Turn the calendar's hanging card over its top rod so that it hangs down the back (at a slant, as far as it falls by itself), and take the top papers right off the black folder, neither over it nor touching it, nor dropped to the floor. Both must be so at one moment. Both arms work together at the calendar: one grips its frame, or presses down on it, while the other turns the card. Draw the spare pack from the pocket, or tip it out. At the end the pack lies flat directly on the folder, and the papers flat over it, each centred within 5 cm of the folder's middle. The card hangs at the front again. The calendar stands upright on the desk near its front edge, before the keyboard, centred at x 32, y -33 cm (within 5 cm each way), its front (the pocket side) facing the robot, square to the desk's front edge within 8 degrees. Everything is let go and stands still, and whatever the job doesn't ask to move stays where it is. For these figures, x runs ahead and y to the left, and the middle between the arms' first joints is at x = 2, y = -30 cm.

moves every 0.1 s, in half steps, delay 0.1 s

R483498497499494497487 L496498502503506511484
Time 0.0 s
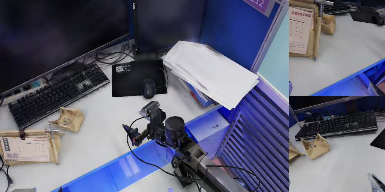C552 R484689378420522555559523577088 L424696315509528595597476497088

R467494492501488494487 L491494507506512522484
R475486495505492499479 L494498503504510521474
R490478501508498502485 L500502500502506513482
R498486503505500503493 L503502499500502504491
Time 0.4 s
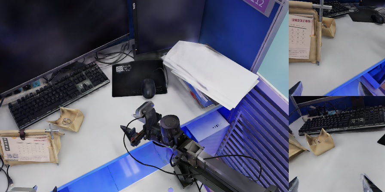C552 R480689377418525551556521580062 L423696315511527596599485493056

R499490502
R498490499
R497492498
R498492499
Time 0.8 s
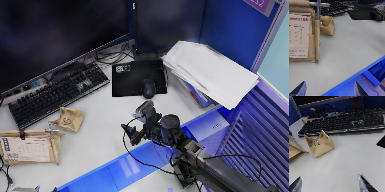C552 R480689377418524552556521580061 L423696315512528595599485492056

R498494499
R498496499
hold
hold
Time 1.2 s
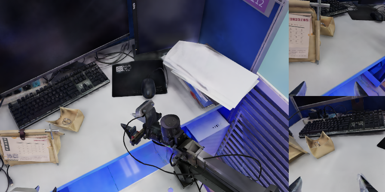C552 R480688377418523552556521580061 L423696315511527595599485492056

hold
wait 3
R485496498499494497473 L497494510505506512467
R469494493501490494473 L492488518507510523467
R432486485504476489485 L490474533515524549481
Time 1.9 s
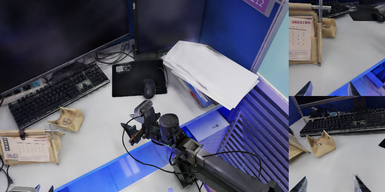C552 R478688377417525549554520582043 L422695317510526596599490492034

R408482483506468485500 L490466545522536569500
R391480480511462486500 L492458544530544583500
R386482477514460485500 L494456538537548587500
R384488476514458485500 L489458531540546589500
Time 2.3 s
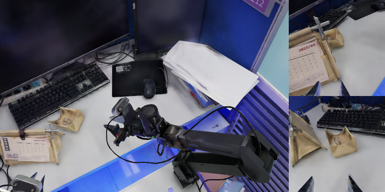C552 R459687372411535530537513592035 L417691324517522596592532477024

R385494474514456485500 L489460526542546590500
R386502472515456483500 L488464516545546589500
R389506472515454483500 L485468510546544588500
R416510476511464486500 L492476502540536570500
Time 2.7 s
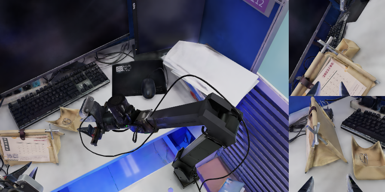C552 R435686367410542508510502599035 L411687329531513594553580471024

R442514480507472488500 L498484496531530553500
R475510487504484493500 L504492493518518529500
R495508492500494496500 L508494495507510511500
R505506496 L508498495
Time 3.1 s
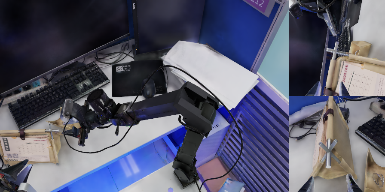C552 R424687364412547496494497600035 L409685330541509591523595480024

R504504498 L506502497
R504504498 L506504497
R504504498 L506502497
L505502496
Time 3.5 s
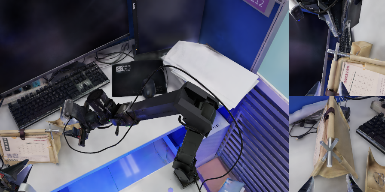C552 R424687364412547496494498600035 L409685329542508590522596481024

L504502498
hold
hold
hold
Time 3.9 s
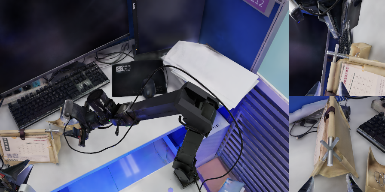C552 R424687364412548496494498600035 L410685329543509590523595480024

hold
R491502499
R482504499
R474504501
R472500504
R472498504502500501500
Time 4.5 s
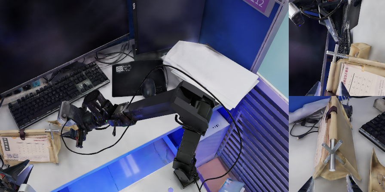C552 R421688363413549495493498600035 L410685329543509590523595480024

R477498503
R482500503
R482500503
R481500505
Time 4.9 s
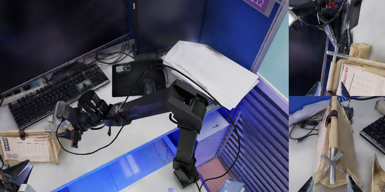C552 R418689362413549494492498600035 L410685329543509590523595480024

R479498504
R486498504501502503466
R494498503501502503466
R495496504501502503480
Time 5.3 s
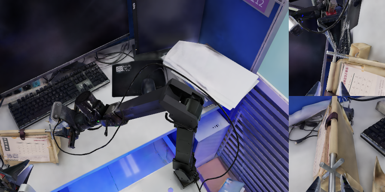C552 R415689362413549494492498600014 L410685329543509590523595480024

R496500502499500502494
R496498502499500502494
R496498502499500502494
hold
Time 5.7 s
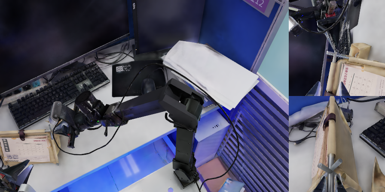C552 R415689363413548495493498600008 L410685329543509590523595480024

hold
hold
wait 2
R501480498502500501494 L500500500507502509500
R503462495 L500500500512506519500
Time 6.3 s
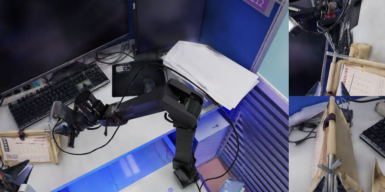C552 R415689363413548494493498600008 L410685329543509590522595480024

R514430492513498501494 L500498500527512537500
R522400490523494504494 L503496499535518551500
R543398509541484510494 L503494499543520558500
R564416529551474512494 L504494500544522559500
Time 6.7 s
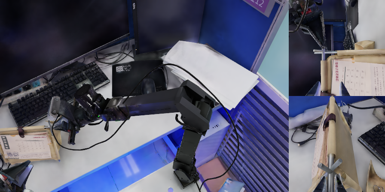C552 R419678361413549496490491599008 L410686329548506587501600492024

R574446537557470510494 L503494502545522557500
R572460531558468511494 L504492500547522558500
R568468522558464516494 L503492502550522557500
R565472520559464518494 L505496503549524555500
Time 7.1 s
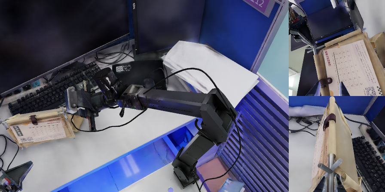C552 R432668369411546497477460589008 L409687330558503581469593519024

R562474521558464523494 L504498505550524553500
R560474520557464525494 L504498505552524554500
R559476518555464528494 L504502516553526552500
R557478517556464531494 L503506527552526549500
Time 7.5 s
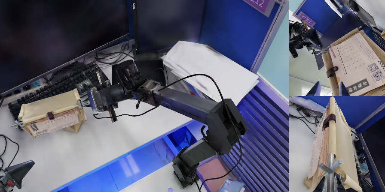C552 R445665374407537494469432567008 L409687332570501571448569550024

R543482509548468526494 L504510556552528545500
R530482501536474521494 L506514580553530543500
R514486492520482514494 L505514575544522531500
R504490489511488509494 L503512553533516522500
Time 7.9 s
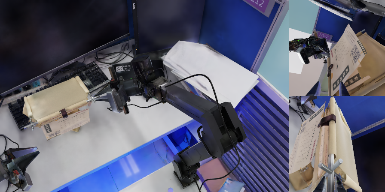C552 R454663377404526488471414543008 L409690347582501557446532578024

R502492489506492506494 L502504524521510512500
R501494491504494505494 L500500507509504505500
R501494491502494504494
R501492491502494504494
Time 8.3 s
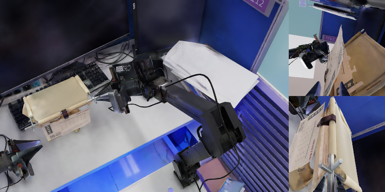C552 R454663377404526488471414542008 L410690350584500554448524582024

R500494493502494504494
R500496496
R499496497
hold
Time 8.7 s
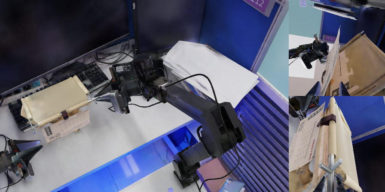C552 R454663376404524485472413540008 L410690350584500554448524582024

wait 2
L509498505
L519496511503500502500
L524496519
L523498520
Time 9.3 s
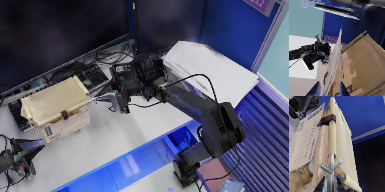C552 R454662376404524485472413540008 L412690351585500553449521583024

L519500518499498502500
L514500515
L512500514499498502500
L506498510
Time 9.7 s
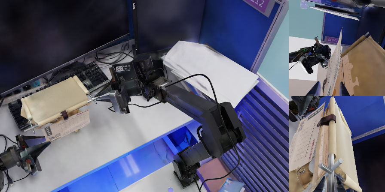C552 R454662376404524485472413540008 L416690354585501552449521583024

L506498510
L508498510502496501500
L512498512
L508500510
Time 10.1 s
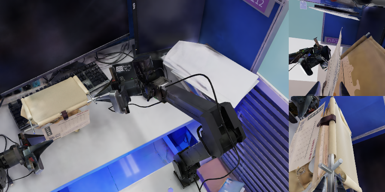C552 R454662376404524485472413540008 L418689355585501552448519584024

L503502506498498499477
L499500506498498499477
L498500503500498500491
hold
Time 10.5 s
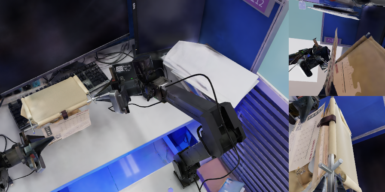C552 R454662376404524485472413540008 L419689356585501553448519583002

hold
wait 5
L508500491486500492499
L515500479474500485499
R500500500493500496494 L525492461451500469500
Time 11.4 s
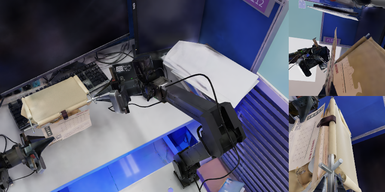C552 R454662376404524485472413540008 L420689355585501553448524582002

R500500500487500490494 L532486449434500459500
R500502500480500486494 L534474446425498451500
R502504501475500483494 L532468449420498450500
R503508499468502479494 L528462456418498449500
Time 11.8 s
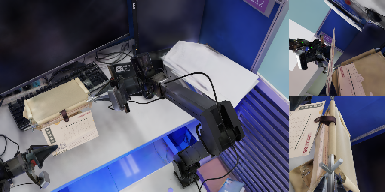C552 R453662376406528483467418547008 L426686344585500552460565565002

R502510497465502477494 L525458461418498449500
R502514497460502474494 L519458467417498448500
R502518497456502472494 L515456471416500450500
R504522493455502471494 L510458478414500449500
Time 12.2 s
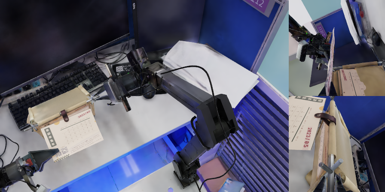C552 R453662376410537476457435563008 L431676336585499553485596526002

R504524493453504470494 L507456483414500449500
R503526490455504471494 L500456493414502449500
R503528490455504471494 L496456500416502450500
R504530489458504473494 L490460508416504450500
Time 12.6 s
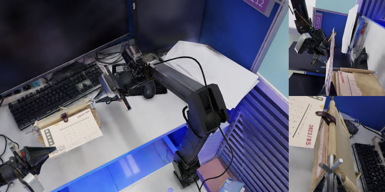C552 R453667376417544465449465578008 L432666333585499553520593470002

R505530487460502474494 L486460512416504450500
R504530486464502479494 L481466521416504450500
R505532484467504481494 L477474528417504451500
R505532484474504485494 L471482537417504451500
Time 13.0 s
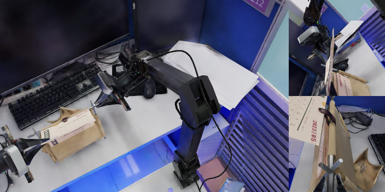C552 R453671375422547459447486584008 L430659336585500552541563434002

R503532483478504490494 L468486542417504451500
R503530483485502494494 L465496547416502453500
R500528484489502498494 L466502550418502454500
R499526486493502500494 L465514551418504454500
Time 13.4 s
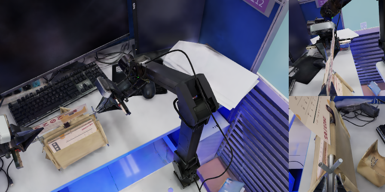C552 R453678374424548456448496585008 L423656345586500551551509414002

R501524487493504500494 L463520555420504455500
R501520487495504501494 L465526556422502456500
R501520487495502501494 L466534557422500456500
R501520487494502499494 L466542557420498458500
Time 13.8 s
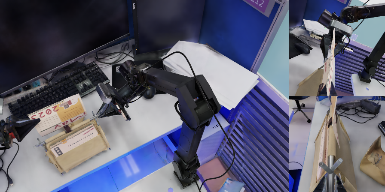C552 R453683372423548458450496586008 L416661356588501548542451424002

R501518487494502499494 L467550555420498458500
R502518489492502498494 L470564550418498458500
R501518491495502497494 L475574543416498457500
R500516496497504498494 L482576534414498456500
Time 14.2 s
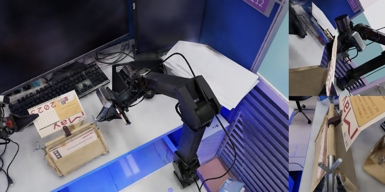C552 R453685370423546457450496586008 L409671366588501548523412459002

R503514499498504496494 L489572526416500457500
R501510503 L495554516434502466500
R502508504 L499538509452502474500
R502508504 L502516504476500486500
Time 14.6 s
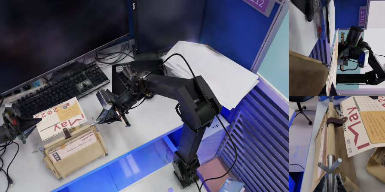C552 R453687369422545456450497586008 L406684371588502548499400505002

R502508504499504495494 L503504502491500495500
R503508502499504495494 L502498501
R503508502 L503500499
R503508502 L504500500
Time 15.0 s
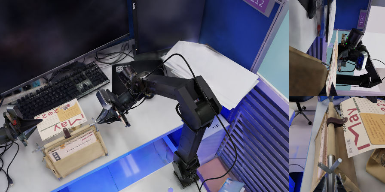C552 R452687369422545457450497587008 L406686372588501547495401512002

R502508504
R502508504
R502506504
R502506504
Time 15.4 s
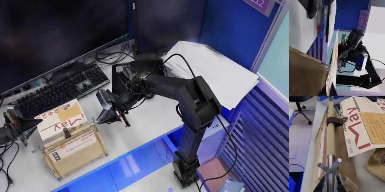C552 R453687369422546457451498587008 L406686372588502548495401512002

R502504501
hold
hold
hold
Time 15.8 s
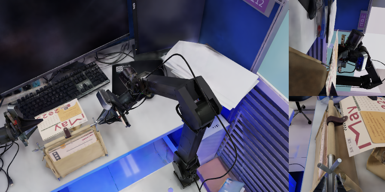C552 R453687369422547457451499587008 L406686372588502548495401512002

hold
R499504502 L501498498500502500514
R499504502 L501498498500502500514
L488498493500498500509
R500502496 L470498492502490501500
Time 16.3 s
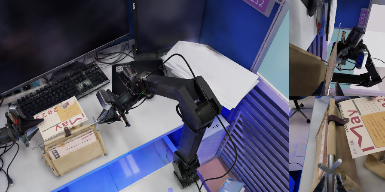C552 R453688370422548459452498588008 L408686371589502546495401513014

R500500496 L450502482502484501500
R500500496 L436504474500482500500
R500500496497498501524 L439474462526476522509
R500500496499498502524 L451444450553470543509
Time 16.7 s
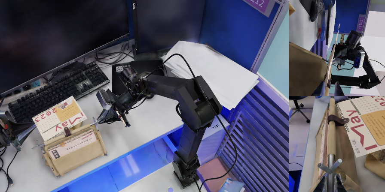C552 R453688370422548459452498588013 L398684365583502555497400508018

R525492501499502502525 L468436451568468559514
R550486509499506502510 L479446457569468564510
R584472531489530503512 L494450464567470567515
R604462548479552504508 L505452468566472569510
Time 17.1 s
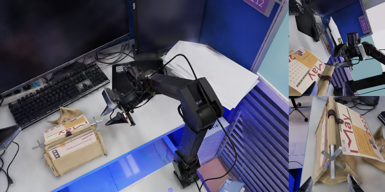C552 R462687374420548465460499592041 L396670354571504570537413467036

R592460549469566509511 L509456468562472572514
R572464540460570513508 L510458467559472572510
R555470537458568517512 L511462465557472576505
R546472536458564519508 L511466465555472576500
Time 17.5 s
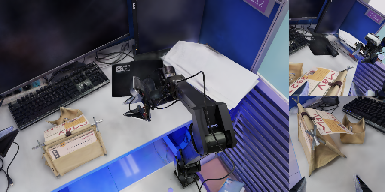C552 R477682384409542493499514599054 L401662347560503580570451449050

R544476535460560520500 L512470463551472579500
R546478536461560523500 L511472462548472580500
R554484541460564525500 L511478462542470583500
R566488546459570527500 L511482462539470583500
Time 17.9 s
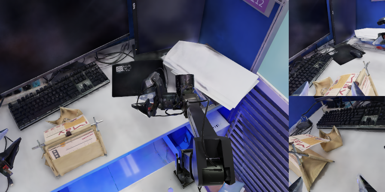C552 R488680392408532522535539585060 L407654337548501588587510452050

R575492547458576531500 L511486462535468586500
R578494541457578537500 L512490463532468587500
R583496537458578543500 L512492463527466588500
R585498534461578547500 L513494466523466588500
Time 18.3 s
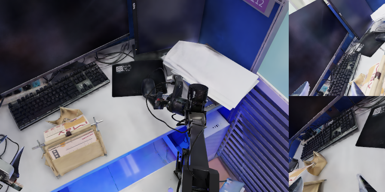C552 R506681401425526561558570542060 L415649327534498594567571478050

R588500529465578551500 L508496470517466582500
R591502523470578554500 L504492474515466574500
R603506519478580557500 L501494475511468567500
R614508516483582557500 L500494477511470564500
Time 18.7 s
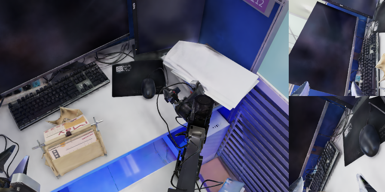C552 R522683404451522584546589503060 L420648321524499597533594493050

R629512509491578550500 L493494484507472551500
R643514501496574542500 L490494489504476537500
R644520481502560529500 L486494496503482518500
R638522463503548518500 L486494501503488506500
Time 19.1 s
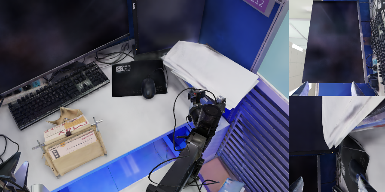C552 R549689403492521597512597480060 L422648317514500599504600499050

R625528450503532511500 L488494505502492501500
R617528444502524504500 L492498505500494500500
R588516454503512495500 L492500505
R561506468503504490500 L492500505
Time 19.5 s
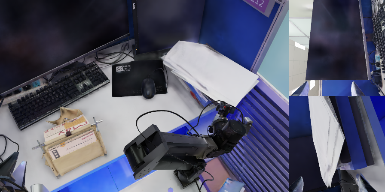C552 R574698392516524596494597477060 L421647317512499599502600501050

R530494488504500489500 L494498503
R513488498503498488500
R503486502502496492500
R501492503
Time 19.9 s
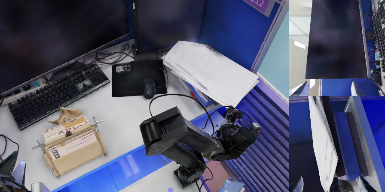C552 R580699389518522596496598478060 L421648317511499599501600500050

R499494502
R500494500
R502494501
R502496501
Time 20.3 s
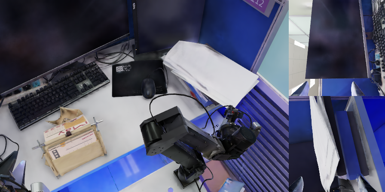C552 R580698389517522596497598479060 L421647317510499599502600501050

hold
hold
hold
R502500508
R504500516
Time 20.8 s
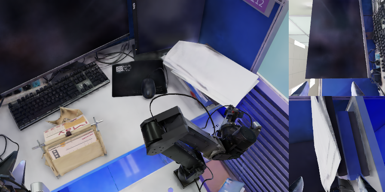C552 R580698390517521596498598479060 L420647317510499599502600501050

R512502535503500499500
R517506545
R516500535
R516496528504504498500
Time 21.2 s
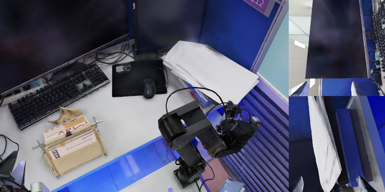C552 R581699396514521597498598479060 L420647317510499599502600501050

R514500527
R513500526503502499500
R511500521
R509500517
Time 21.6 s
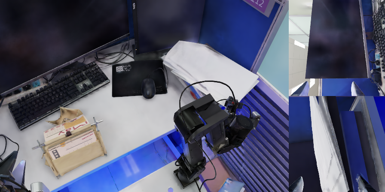C552 R583699402514519597499598481060 L420647317510499599502600501050

R508500510
R508502510
R507502511502502501500
R508502514
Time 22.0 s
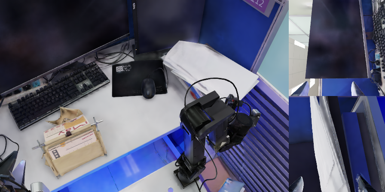C552 R583699404513519597500598481060 L420647317510499599502600501050

R507500511
R506500506502504501460
R504502500499504502460
R503502499499502502460
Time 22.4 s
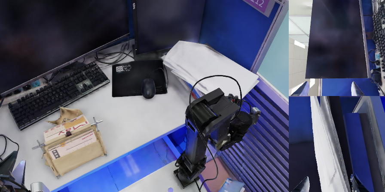C552 R584699406513518598500598482036 L420647317510499599502600501050

R503502499499502502474
R501508498499502502480
R501508498499502502480
R501506498499502502480
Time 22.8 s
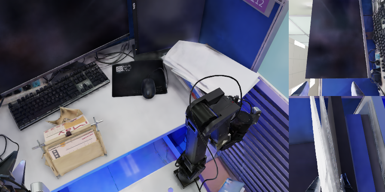C552 R584699406514517598501598483021 L420647317510499599502600501050

R501506498
R501504498
R501504498
R501504498
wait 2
R495480497505500499490
R490458494513500498490
R470414492521494496490
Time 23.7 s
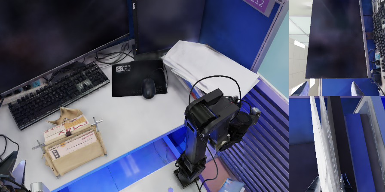C552 R584698406514517598500599483021 L420647317510499599502600501050

R451380489529488494490
R428388488524466498482
R413406490517448503482
R403420491511436502482
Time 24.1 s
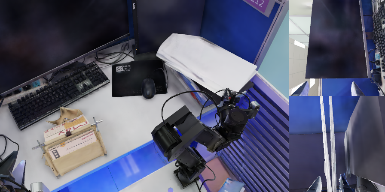C552 R575681404505504600503600496019 L420647317510499599502600501050

R399426489509436501490
R387430487504438500490
R375428487503440499490
R370434488503442499490
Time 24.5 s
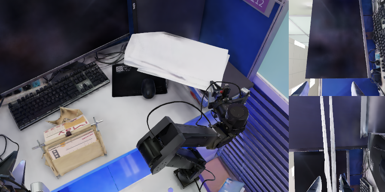C552 R555669403468499595502600502019 L420647317510499599502600501050

R371442491501446503490
R372446489499452502490
R372450485499456502490
R378458474500464500490
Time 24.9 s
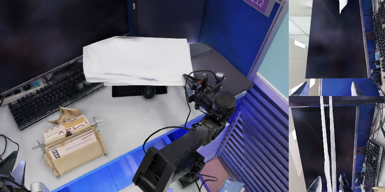C552 R528659401436499577501600503019 L420647317510499599502600501050

R382460467502468501490
R387462452503472499490
R391464440503476499490
R402466438503480499490
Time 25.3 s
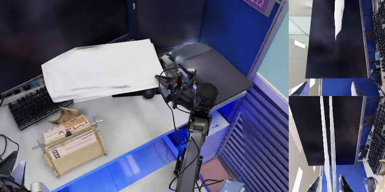C552 R503654393420499560500600501019 L420647317510499599502600501050

R414468442504484500490
R426468449506490501490
R433462449507492504490
R439458450509494505490
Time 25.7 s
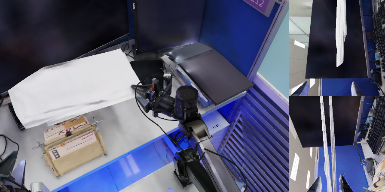C552 R485654381413504549504600499019 L420647317510499599502600501050

R442454449509496508490
R440452444509496512490
R439448438507498516490
R453440446507500520490
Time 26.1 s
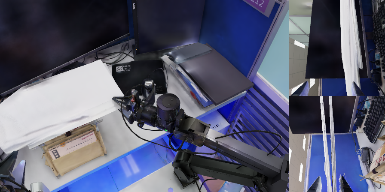C552 R471655370410509543510599501019 L420647317510499599502600501050

R468440460504502521490
R487440483500504523490
R499444497500504523490
R503446499498500522490
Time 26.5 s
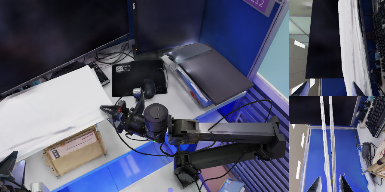C552 R465654363410508543511599505019 L420647317510499599502600501050

R503448499498500522490
R502452497497498521490
R502452497497498521490
R502460497497498517490
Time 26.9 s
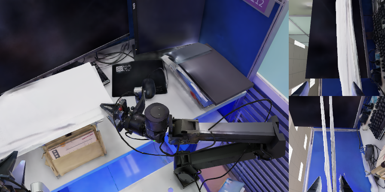C552 R465651363411505544508600505019 L420647317510499599502600501050

R499476497498498511490
R499490497
hold
hold
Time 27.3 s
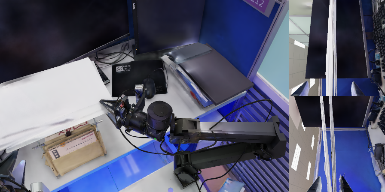C552 R465647363410499544502600504019 L420647317510499599502600501050

hold
L502502520
L504502537
L511500553
L513498552
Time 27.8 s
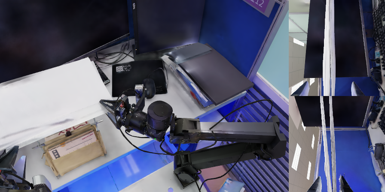C552 R465647363410499544501600504019 L420648324508500600501600499050

L512496547501506498500
L510492538502504497500
L508490530
L506492517
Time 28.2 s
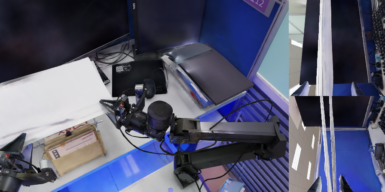C552 R465647363410499544501600504019 L421649332509502600501600498050

L505492512
L504492514
L505494515
L505494515
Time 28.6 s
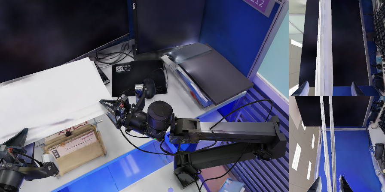C552 R465647363410499544501600504019 L421649335509501600502600498050

L504492514
L504492514
L503492506
L503494502503502499460
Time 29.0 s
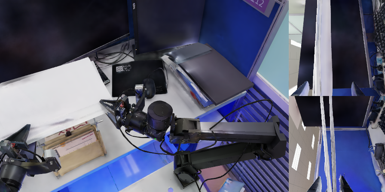C552 R465647363410499544501600504019 L422649337509502600502600498050

L503494499503502499460
L503494499503502499465
L503498499502502501482
L503498499502502501482
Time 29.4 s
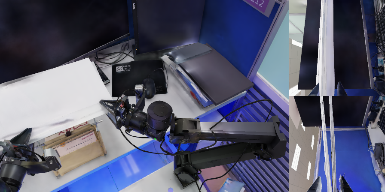C552 R465647363410500544502600504019 L422648338509500600502600499019

L503500499500502500482
hold
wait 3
R500500500500500500532
R500500500500500500532
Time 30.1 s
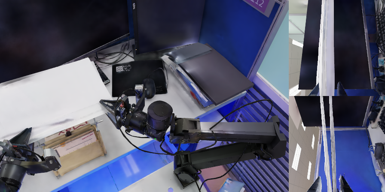C552 R465647363410499544501600504022 L422648338509500600503600500019

R500504500501500498525
R497512501500500496506 L500496500
R497512501 L498494499
R498512499 L498494499
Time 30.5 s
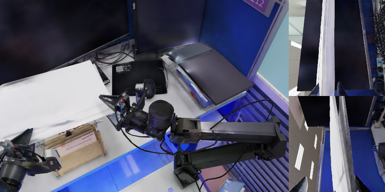C552 R465646363410497544499600504050 L422649338510501599502600498019

R498512499 L497494501
R512510507500496496500 L497494501
R527508514500492496500 L497494501
R541506517500488496500 L497494501
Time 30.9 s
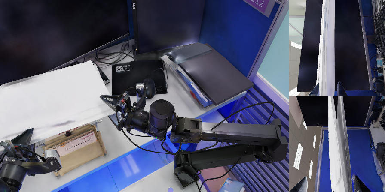C552 R467646364410498543500600504050 L422649338511502599502600498019

R547506519498482496500 L497494501
R546504516496480495500 L497496501
R540502507497478498500 L498496499
R525528517475476504500
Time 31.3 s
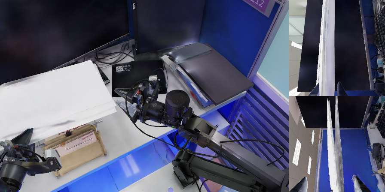C552 R476647370407500537501600504050 L422649338510501599502600499019

R513550529454476510500
R503570534436474513492
R499568534433472516492
R494566529433470516492
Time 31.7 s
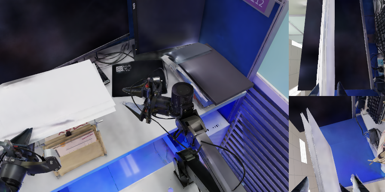C552 R479661378403505523497595468043 L422649338510501600502600499019

R490564524435468515500
R486562515437466512494
R482562508437464509495
R472560497440460504500
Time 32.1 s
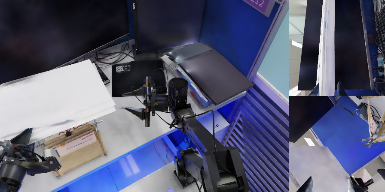C552 R475675381400503501502571430035 L422648338510501600502600499019

R463560492442458500500
R453556481445454498500
R445554475449452496500
R455542474461460495500
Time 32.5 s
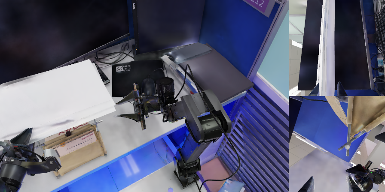C552 R468687378403500476522544413035 L422648338510501600502600499019

R467528478471470494500
R485512486485482498500
R495502492491492499500
R501500494
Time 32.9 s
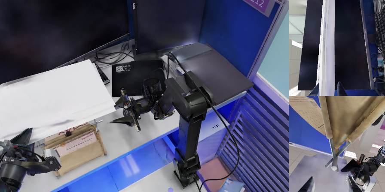C552 R462692374408498460537529412035 L422648338510501600502600499019

hold
R502500497
R502500497
hold
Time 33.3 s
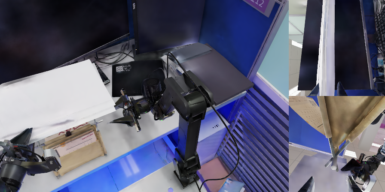C552 R462692374409497460538529412035 L422648338510501600502600499019

hold
hold
hold
hold
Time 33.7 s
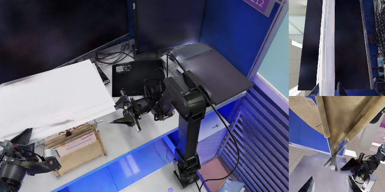C552 R463692374409497459538528412035 L422648338510501600502600499019

hold
R491500495500498500500
R483500493
R476500490502496501500
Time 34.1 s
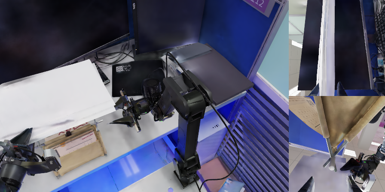C552 R462692373409497458540528412035 L422648338510501600502600499019

R474500494502496501500
R475498495
R480498498500500500500
R482498499
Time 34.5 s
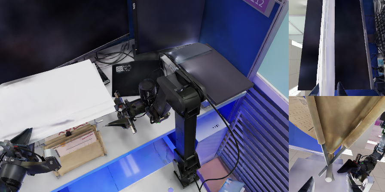C552 R458692370411497454543528414035 L422648338510501600502600499019

R482500499502500501500
R482500499
R482498499502500501500
R488498500
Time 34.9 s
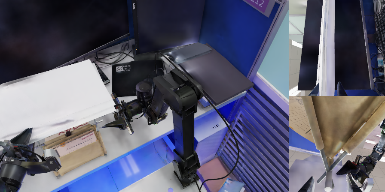C552 R455692369412497453545528415035 L422648338510501600502600499019

R494498503500502500466
R497500505500502500466
R497500505500502500481
R498500503500502500494
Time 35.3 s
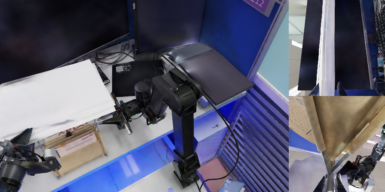C552 R454692369412497452545528415008 L422648338510501600502600499019

R496500502500502500494
R498500503500502500494
hold
hold
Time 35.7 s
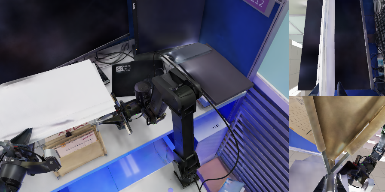C552 R454692369412497452545528415008 L422648338510501600502600499019

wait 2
R498476503
R500452504500504500494
R519416516503522502494
R538396530505540503494
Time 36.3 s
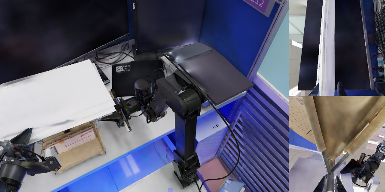C552 R455684370409497458540528413008 L422648338510501600502600499019

R559414549510564503494
R574442560512578503494
R582464562516582500494
R582468562524580498494
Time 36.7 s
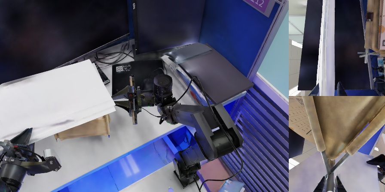C552 R466671380400497497501535406008 L422648338510501600502600499019

R577474555536574491494
R574476551546568485494
R569480545555562474494
R564482540558558465494
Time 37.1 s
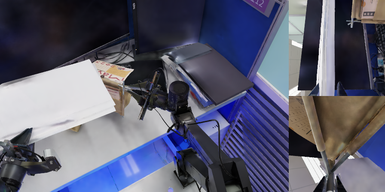C552 R483666394412498548460558429008 L422648338510501600502600499019

R564482538559554456494
R562480537559552451494
R564478538554554448494
R567472540550558446494
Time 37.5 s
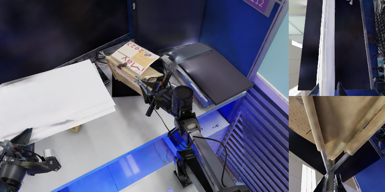C552 R494667401431503572461583460008 L422648338510501600502600499019

R567476544543560444494
R567478549539562442494
R566476553533564440494
R565474555528564440494
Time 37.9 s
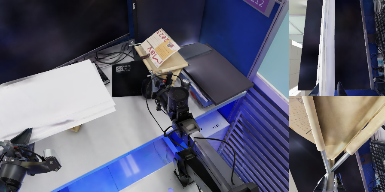C552 R508668410464507593487598487008 L422648338510501600502600499019

R567478560521566441494
R566476565517566443494
R570476570511570451494
R573480573505572456494
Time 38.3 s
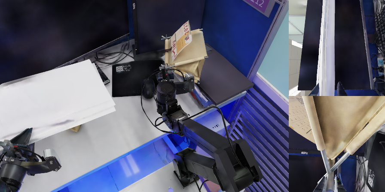C552 R522671421508509599523597490008 L422648338510501600502600499019

R580496585499576467494
R585514592495578474494
R570548574489564475494
R552572554485546475494
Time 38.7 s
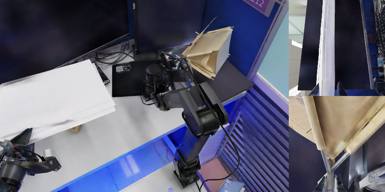C552 R538677438558507581535587467008 L422648338510501600502600499019

R530568525486524480494
R510550506490508485494
R504516498498502492494
R504500498
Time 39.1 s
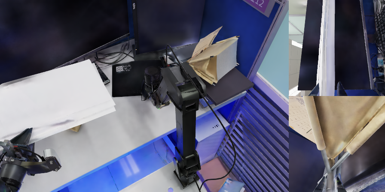C552 R541689441566508574540580456008 L422648338510501600502600499019

R503490499
R503492499
R500492500
R500492500
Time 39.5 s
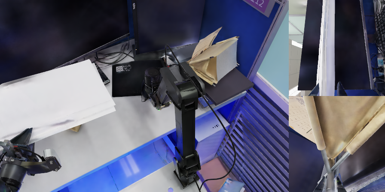C552 R541689441566507574541580456008 L422648338510501600502600499019

R502494501
R502494501
R500496500
hold
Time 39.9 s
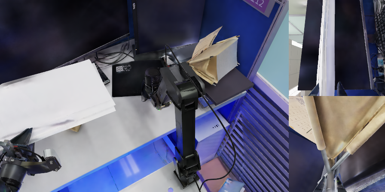C552 R541688441567507574541580456008 L422648338510501600502600499019

hold
R503496499467498466494
R503494499432496430494
R501496498411494408494
R500500500404494404494
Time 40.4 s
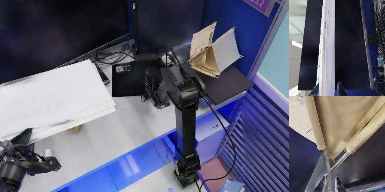C552 R542686441568508573559553440008 L422648338510501600502600499019

R500502500405494405494
R499504502405494405494
R497502501429496428494
R496502502452496451494
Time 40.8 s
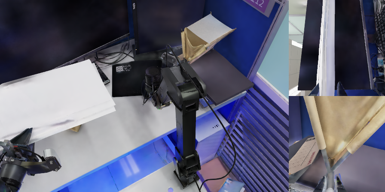C552 R540685442570509571569467435008 L422648338510501600502600499019

R499502502477498477494
R499502502491498492494
hold
hold
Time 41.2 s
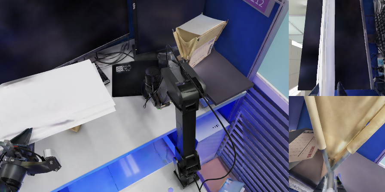C552 R540685442571509570565453440008 L422648338510501600502600499019

R496500502
hold
hold
R500500500510500511494
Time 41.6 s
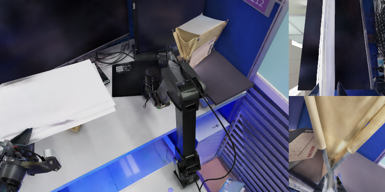C552 R540685442571509570565453441008 L422648338510501600502600499019

R505500496518500517494
R510500492529502529494
R514502488539502540494
R516500484545502545494
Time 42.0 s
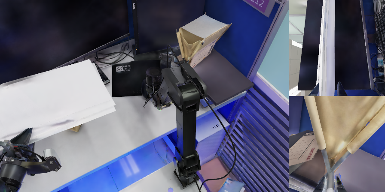C552 R541685441570509571570469436008 L422648338510501600502600499019

R516500484549502547494
R515500486549502547494
R514502488547502546494
R513502487547502546494
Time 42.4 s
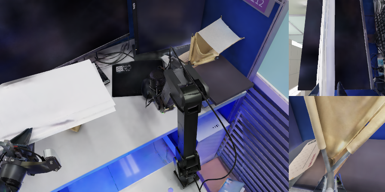C552 R546686437569508572571514431008 L422648338510501600502600499019

R512502488546502548494
R513502487546502548494
R516504484544502547494
R523506477544502544494
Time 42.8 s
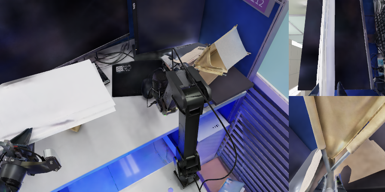C552 R548687435567508573562549438008 L422648338510501600502600499019

R528502472545502545494
R534484469535504535494
R545468464522508525494
R540452472512514514494
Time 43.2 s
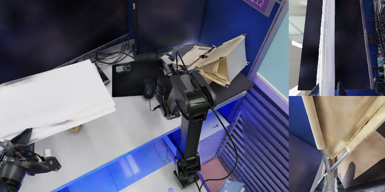C552 R549685432561506579549576457008 L422648338510501600502600499019

R535438484508520510494
R517406494512518512494
R504376500519514516494
R470392480519494516493
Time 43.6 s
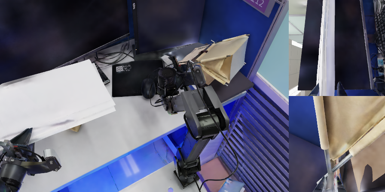C552 R549672431559507580541583463008 L422648338510501600502600499019

R429434463513468510493
R395474457507440509494
R385490455507426509494
R395502454507424520494
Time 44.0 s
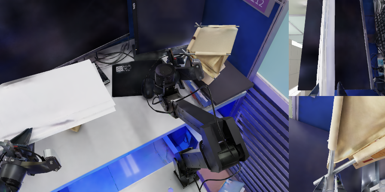C552 R536658425539501592538591482008 L422648338510501600502600499019

R408508455507426532494
R423512457502432543494
R428512457498436550494
R437508458492440556494
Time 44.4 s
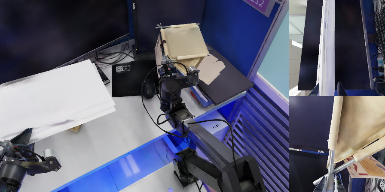C552 R518658416490499599515599502008 L422648338510501600502600499019

R444506457488442560494
R445506456480442560494
R442506456477440558494
R438504456473438554494
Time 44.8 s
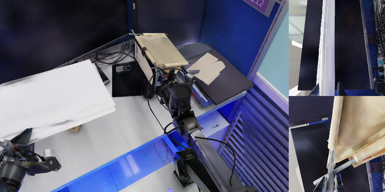C552 R509660409461498592482598494008 L422648338510501600502600499019

R436502455469436552494
R434502454465436547494
R435502457464438546494
R438504456459440541494
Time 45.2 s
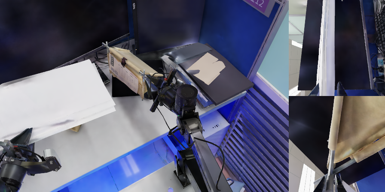C552 R496662401430499571460583462008 L422648338510501600502600499019

R439506457457438537494
R440514455454438531494
R439518454454436526494
R436522451459432518494
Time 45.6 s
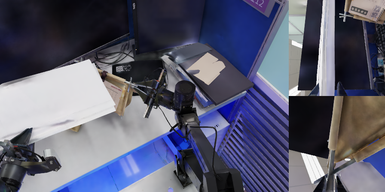C552 R484666392409497541465557426008 L422648338510501600502600499019

R432524446463426511494
R430540445472422504494
R429552444480420502494
R430572445489420498494
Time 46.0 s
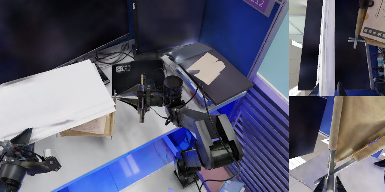C552 R470673382400496496503534406008 L422648338510501600502600499019

R432586446497420498494
R458574466500446500494
R482558483502472501494
R496536495503488502494
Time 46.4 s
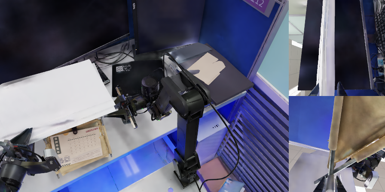C552 R459688373411496454543529414008 L422648338510501600502600499019

R497528498502494501494
R498520496
R498518499
R499518502493502496494
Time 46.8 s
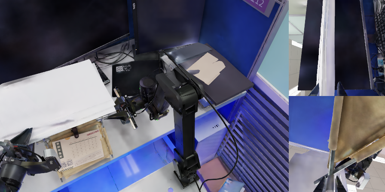C552 R459690373413496450545534418008 L422648338510501600502600499019

R499516502491502495494
R497516501491504495494
R497516501491504495494
R499516502491504495494
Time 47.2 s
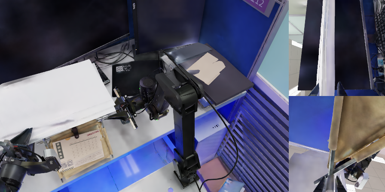C552 R459690373414496450546535418008 L422648338510501600502600499019

R499516502491504495494
R498514503491504495494
R498514503491504495494
R499514502491504495494
R499514502491504495494
R498514503491504495494
R496512502493504496494
R496508502495504497494
R496500502500506500494
R495494501505506503494
R495496501515506506494
R494498499523504509494
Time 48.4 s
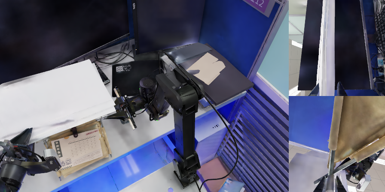C552 R458690374412496453542538417008 L422648338510501600502600499019

R496500495527502509494
R494504494529502506494
R496510495526500504494
R497518494521500503494
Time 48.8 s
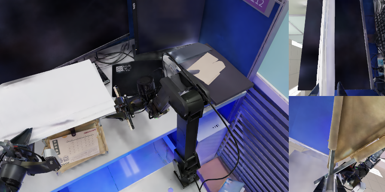C552 R456690374410499456538551422008 L422648338510501600502600499019

R501516491514498504494
R502506489510496506494
R502506489504494505494
R503502490502494504494
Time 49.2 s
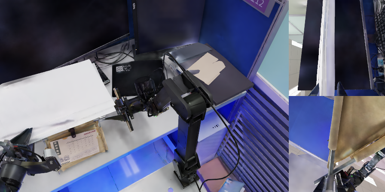C552 R456692375409502458536557426008 L422648338510501600502600499019

R502502492
R502504492
R502504492
R502504492
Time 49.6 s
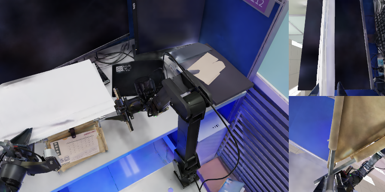C552 R456692374410502457536558427008 L422648338510501600502600499019

R502504492
R501504494
R500504496
R500504496
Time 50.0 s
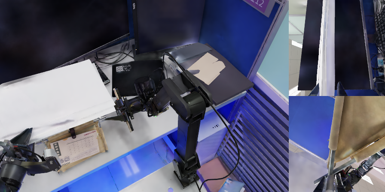C552 R456692374410501456536559428008 L422648338510501600502600499019

R501504498
hold
hold
hold
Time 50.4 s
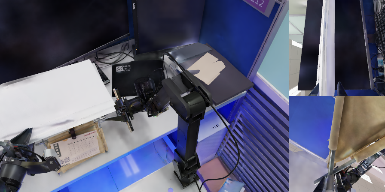C552 R456692373411501455537559428008 L422648338510501600502600499019

hold
hold
hold
hold
hold
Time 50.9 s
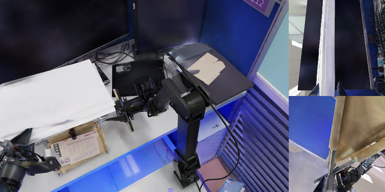C552 R456692373411501455537559428008 L422648338510501600502600499019

hold
R499502502500502496494
R499504502501504494494
R499504502499504495528
R498504503500504496528
R499498502500500500520
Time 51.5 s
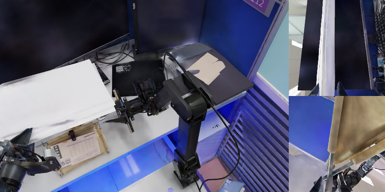C552 R456694373410504457538557427023 L422648338510501600502600499019

R499486502502496504500
R499482502504496505500
R501486498502496504500
R501490498
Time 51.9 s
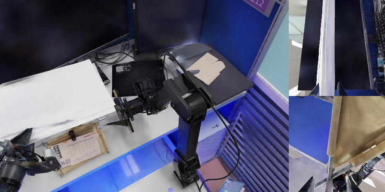C552 R456694374410505457538557427034 L422648338510501600502600499019

R522492510504510505505
R542492520507522504505
R565470527518544508506
R578450530529558510500
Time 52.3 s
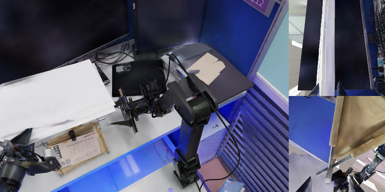C552 R462693375406504466530560426039 L422648338510501600502600499019

R568412522544558512506
R554388511548550510505
R539386493551544504507
R531396486551546500505
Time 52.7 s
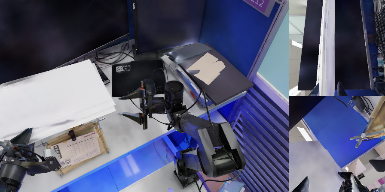C552 R474674378400500498501583444047 L422648338510501600502600499019

R522408478560544493500
R516418472563542488500
R506434466561536483500
R500442465561532480500
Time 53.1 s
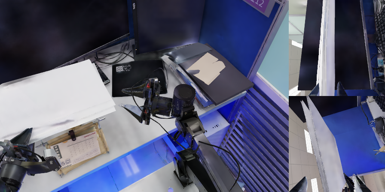C552 R478653372402497521493598482050 L422648338510501600502600499019

R482472480537524485500
R467496492517518491500
R452508495505514496500
R447502492504512500500
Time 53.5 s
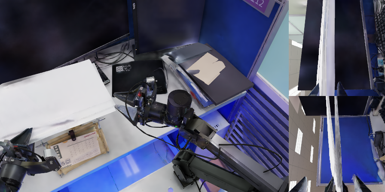C552 R473647365404499528500600503050 L422648338510501600502600499019

R457494498503510502500
R471492502502510504500
R488490505502508504460
R497492505503506502460
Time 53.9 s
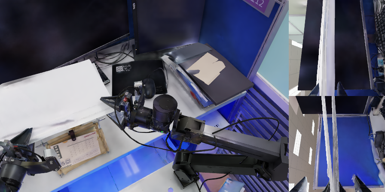C552 R465648362404498530499600504037 L422648338510501600502600499019

R500496507502506501464
R500496507502506501482
R502496508502504501482
R502494508504504500482
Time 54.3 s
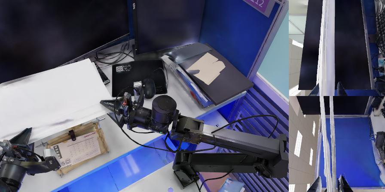C552 R465648362405498530499600504019 L422648338510500600503600500019

R501496505
R501496503
R501496505
R501496505
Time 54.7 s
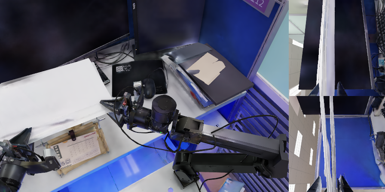C552 R464648362405498530499600504019 L422648338509500600503600500019

R502496504 L500504500
R502496504 L500504500
R502498504 L502504501
R502498504 L502504501
R501498503 L502504501
hold
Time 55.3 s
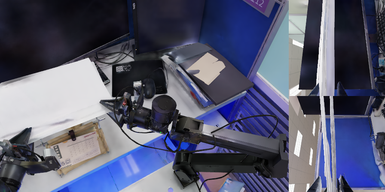C552 R464647362405498530499600505019 L422648338509500600503600500019

R501498503
hold
hold
hold
L501502498499500502532
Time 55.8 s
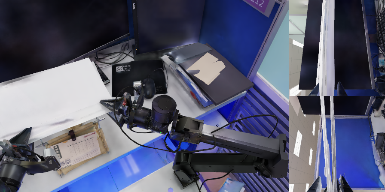C552 R464647362405498531500600506019 L422648338509500600503600500019

L501502498500500500532
R501500498495498501490 L497498501502500501525
R496496486491490507490 L496494500503498499506
R494496483492490505490 L497494501
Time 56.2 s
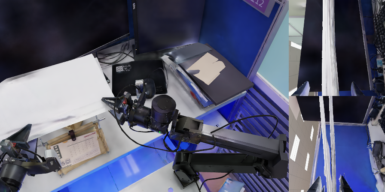C552 R465648365407499536502600509019 L422649338511502599502600498050

R495496488495494504490 L497494501
R499496495 L497496501
R500496500 L496498484
L494498466
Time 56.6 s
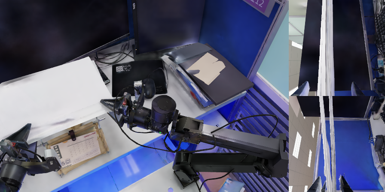C552 R465648363405498532500600506019 L422648337510500599502600500050

R511498513 L493504438
R523500528 L492512419
R544506547498504499490 L490514431
R557512557496506495490 L489518452495496504500
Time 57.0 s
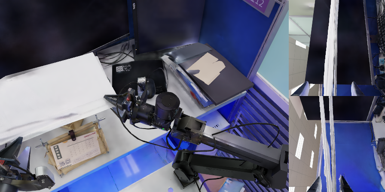C552 R468646368406496534498600507019 L421645325511497599504600503050

R565518559496508495490 L494518478495496504500
R569520557495506497490 L497512494495498504500
R574520555495508497490 L500510500
R580520557496512500490 L500508500
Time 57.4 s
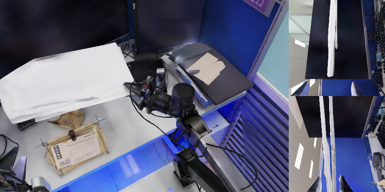C552 R483648381410497543499600505019 L420647320510499600503600501050

R592524561496518500490 L500504500
R598526562496520500490 L500504500
R604528559496526500490
R606530556497528501490
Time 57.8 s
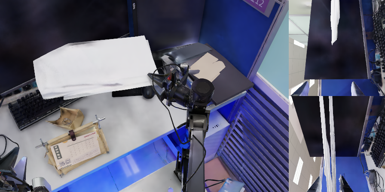C552 R502651394418498557500600505019 L420648320510500600502600500050

R612534546497536501490
R617538539496542502490
R621542532496548502490
R622546526495552504490
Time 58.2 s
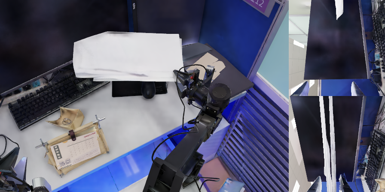C552 R525657403434498575502600505019 L420648320510500600502600500050

R623552519497554505490
R624554518498556503490
R624558515499558502490
R623560512497560501490
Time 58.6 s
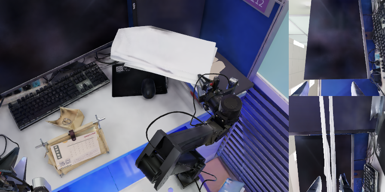C552 R549666406462498593502600503019 L420648320510500600502600500050

R621568504496560500490
R619574499494560499490
R613582493491560499490
R608582487491560499490
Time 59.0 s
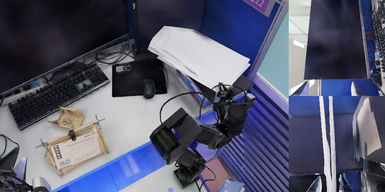C552 R575681406503502600501600498019 L420648320510500600502600500050

R567562489492538498490
R527540493495516497490
R503532499495502497490
R498538499494500499490
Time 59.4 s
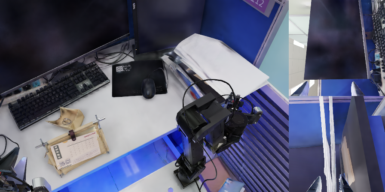C552 R584690404520506598500600494019 L420648320510500600502600500050

R497532498
R497522498496500500490
R498516499
R498516499
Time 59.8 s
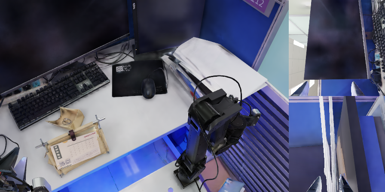C552 R584694404519506598502600493019 L420648320510500600502600500050

R499516497
R499516497
R497516498
R497514498
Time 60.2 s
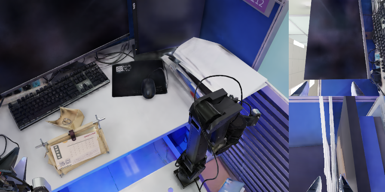C552 R584694404519506598502600493019 L420648320510500600502600500050

R497514498495502504490
R497514498495502504490
R499514497
R501512498
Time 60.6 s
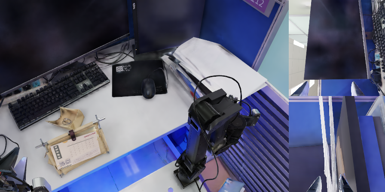C552 R584694404520507598502600493019 L420648320510500600502600500050

R501510498
R501508498
R500506500
R500504500
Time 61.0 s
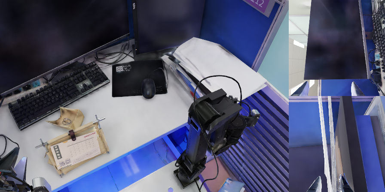C552 R583695404519508598501600492019 L420648320510500600502600500050

hold
hold
hold
R502506501497500501514
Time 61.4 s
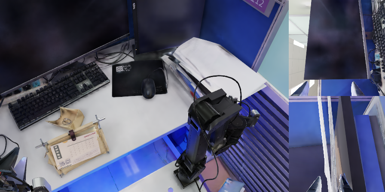C552 R583695404519509598501600491019 L420648320510500600502600500050

R501512503495500501505
R500512504495500501525
R499496506498498496519
R500488504502498497532
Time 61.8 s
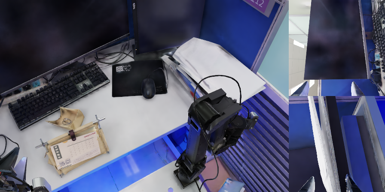C552 R583701404520516597497599485039 L420648320510500600502600500050

R501484505505498496522
R501480505506498497511
R501480505508498495500
R501480505508498495500
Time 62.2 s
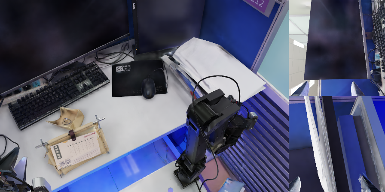C552 R583701404520517596497598483066 L420648320510500600502600500050

R501478505508498495500
R500482504506498497500
R499488490503498499500
R499492478500500500500
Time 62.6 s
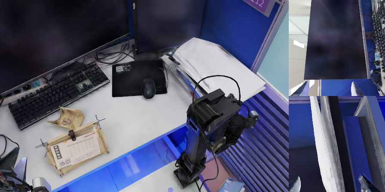C552 R584698404520514597499599486066 L420648320510500600502600500050

R500500461495500501500
R500506453491500504500
R496510463491500504500
R493512468492500505500
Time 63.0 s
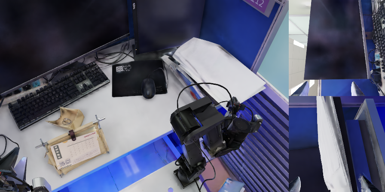C552 R585697397522516596500599484066 L420648320510500600502600500050

R495510469495500504500
R497508473495498504500
R496506479495498504500
R496504484
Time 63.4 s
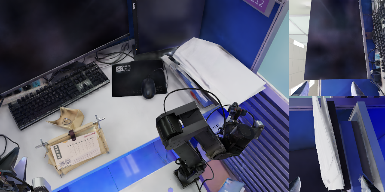C552 R584698391523519595497598481066 L420648320510500600502600500050

R497504489
R497502489
R498500487497498501500
R499500486
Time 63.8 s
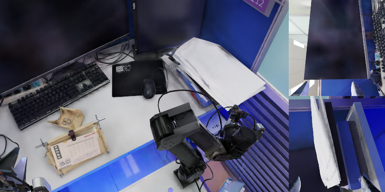C552 R584698389523520595497598480066 L420648320510500600502600500050

R497502489
R496502495
hold
hold
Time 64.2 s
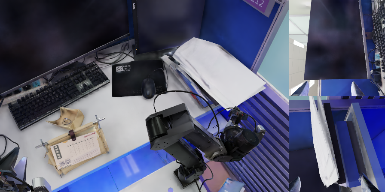C552 R584698387522521595496598479066 L420648320510500600502600500050

hold
hold
hold
hold
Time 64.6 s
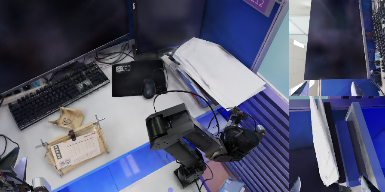C552 R584698387522521595496598479066 L420648320510500600502600500050

hold
hold
hold
hold
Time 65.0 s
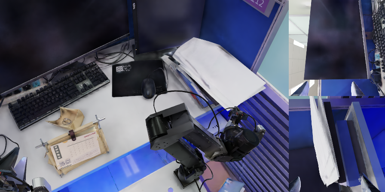C552 R584698387522521595496598479066 L420648320510500600502600500050

hold
hold
hold
hold
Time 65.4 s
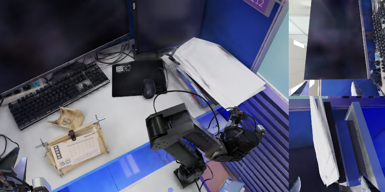C552 R584698387522521595496598479066 L420648320510500600502600500050

done
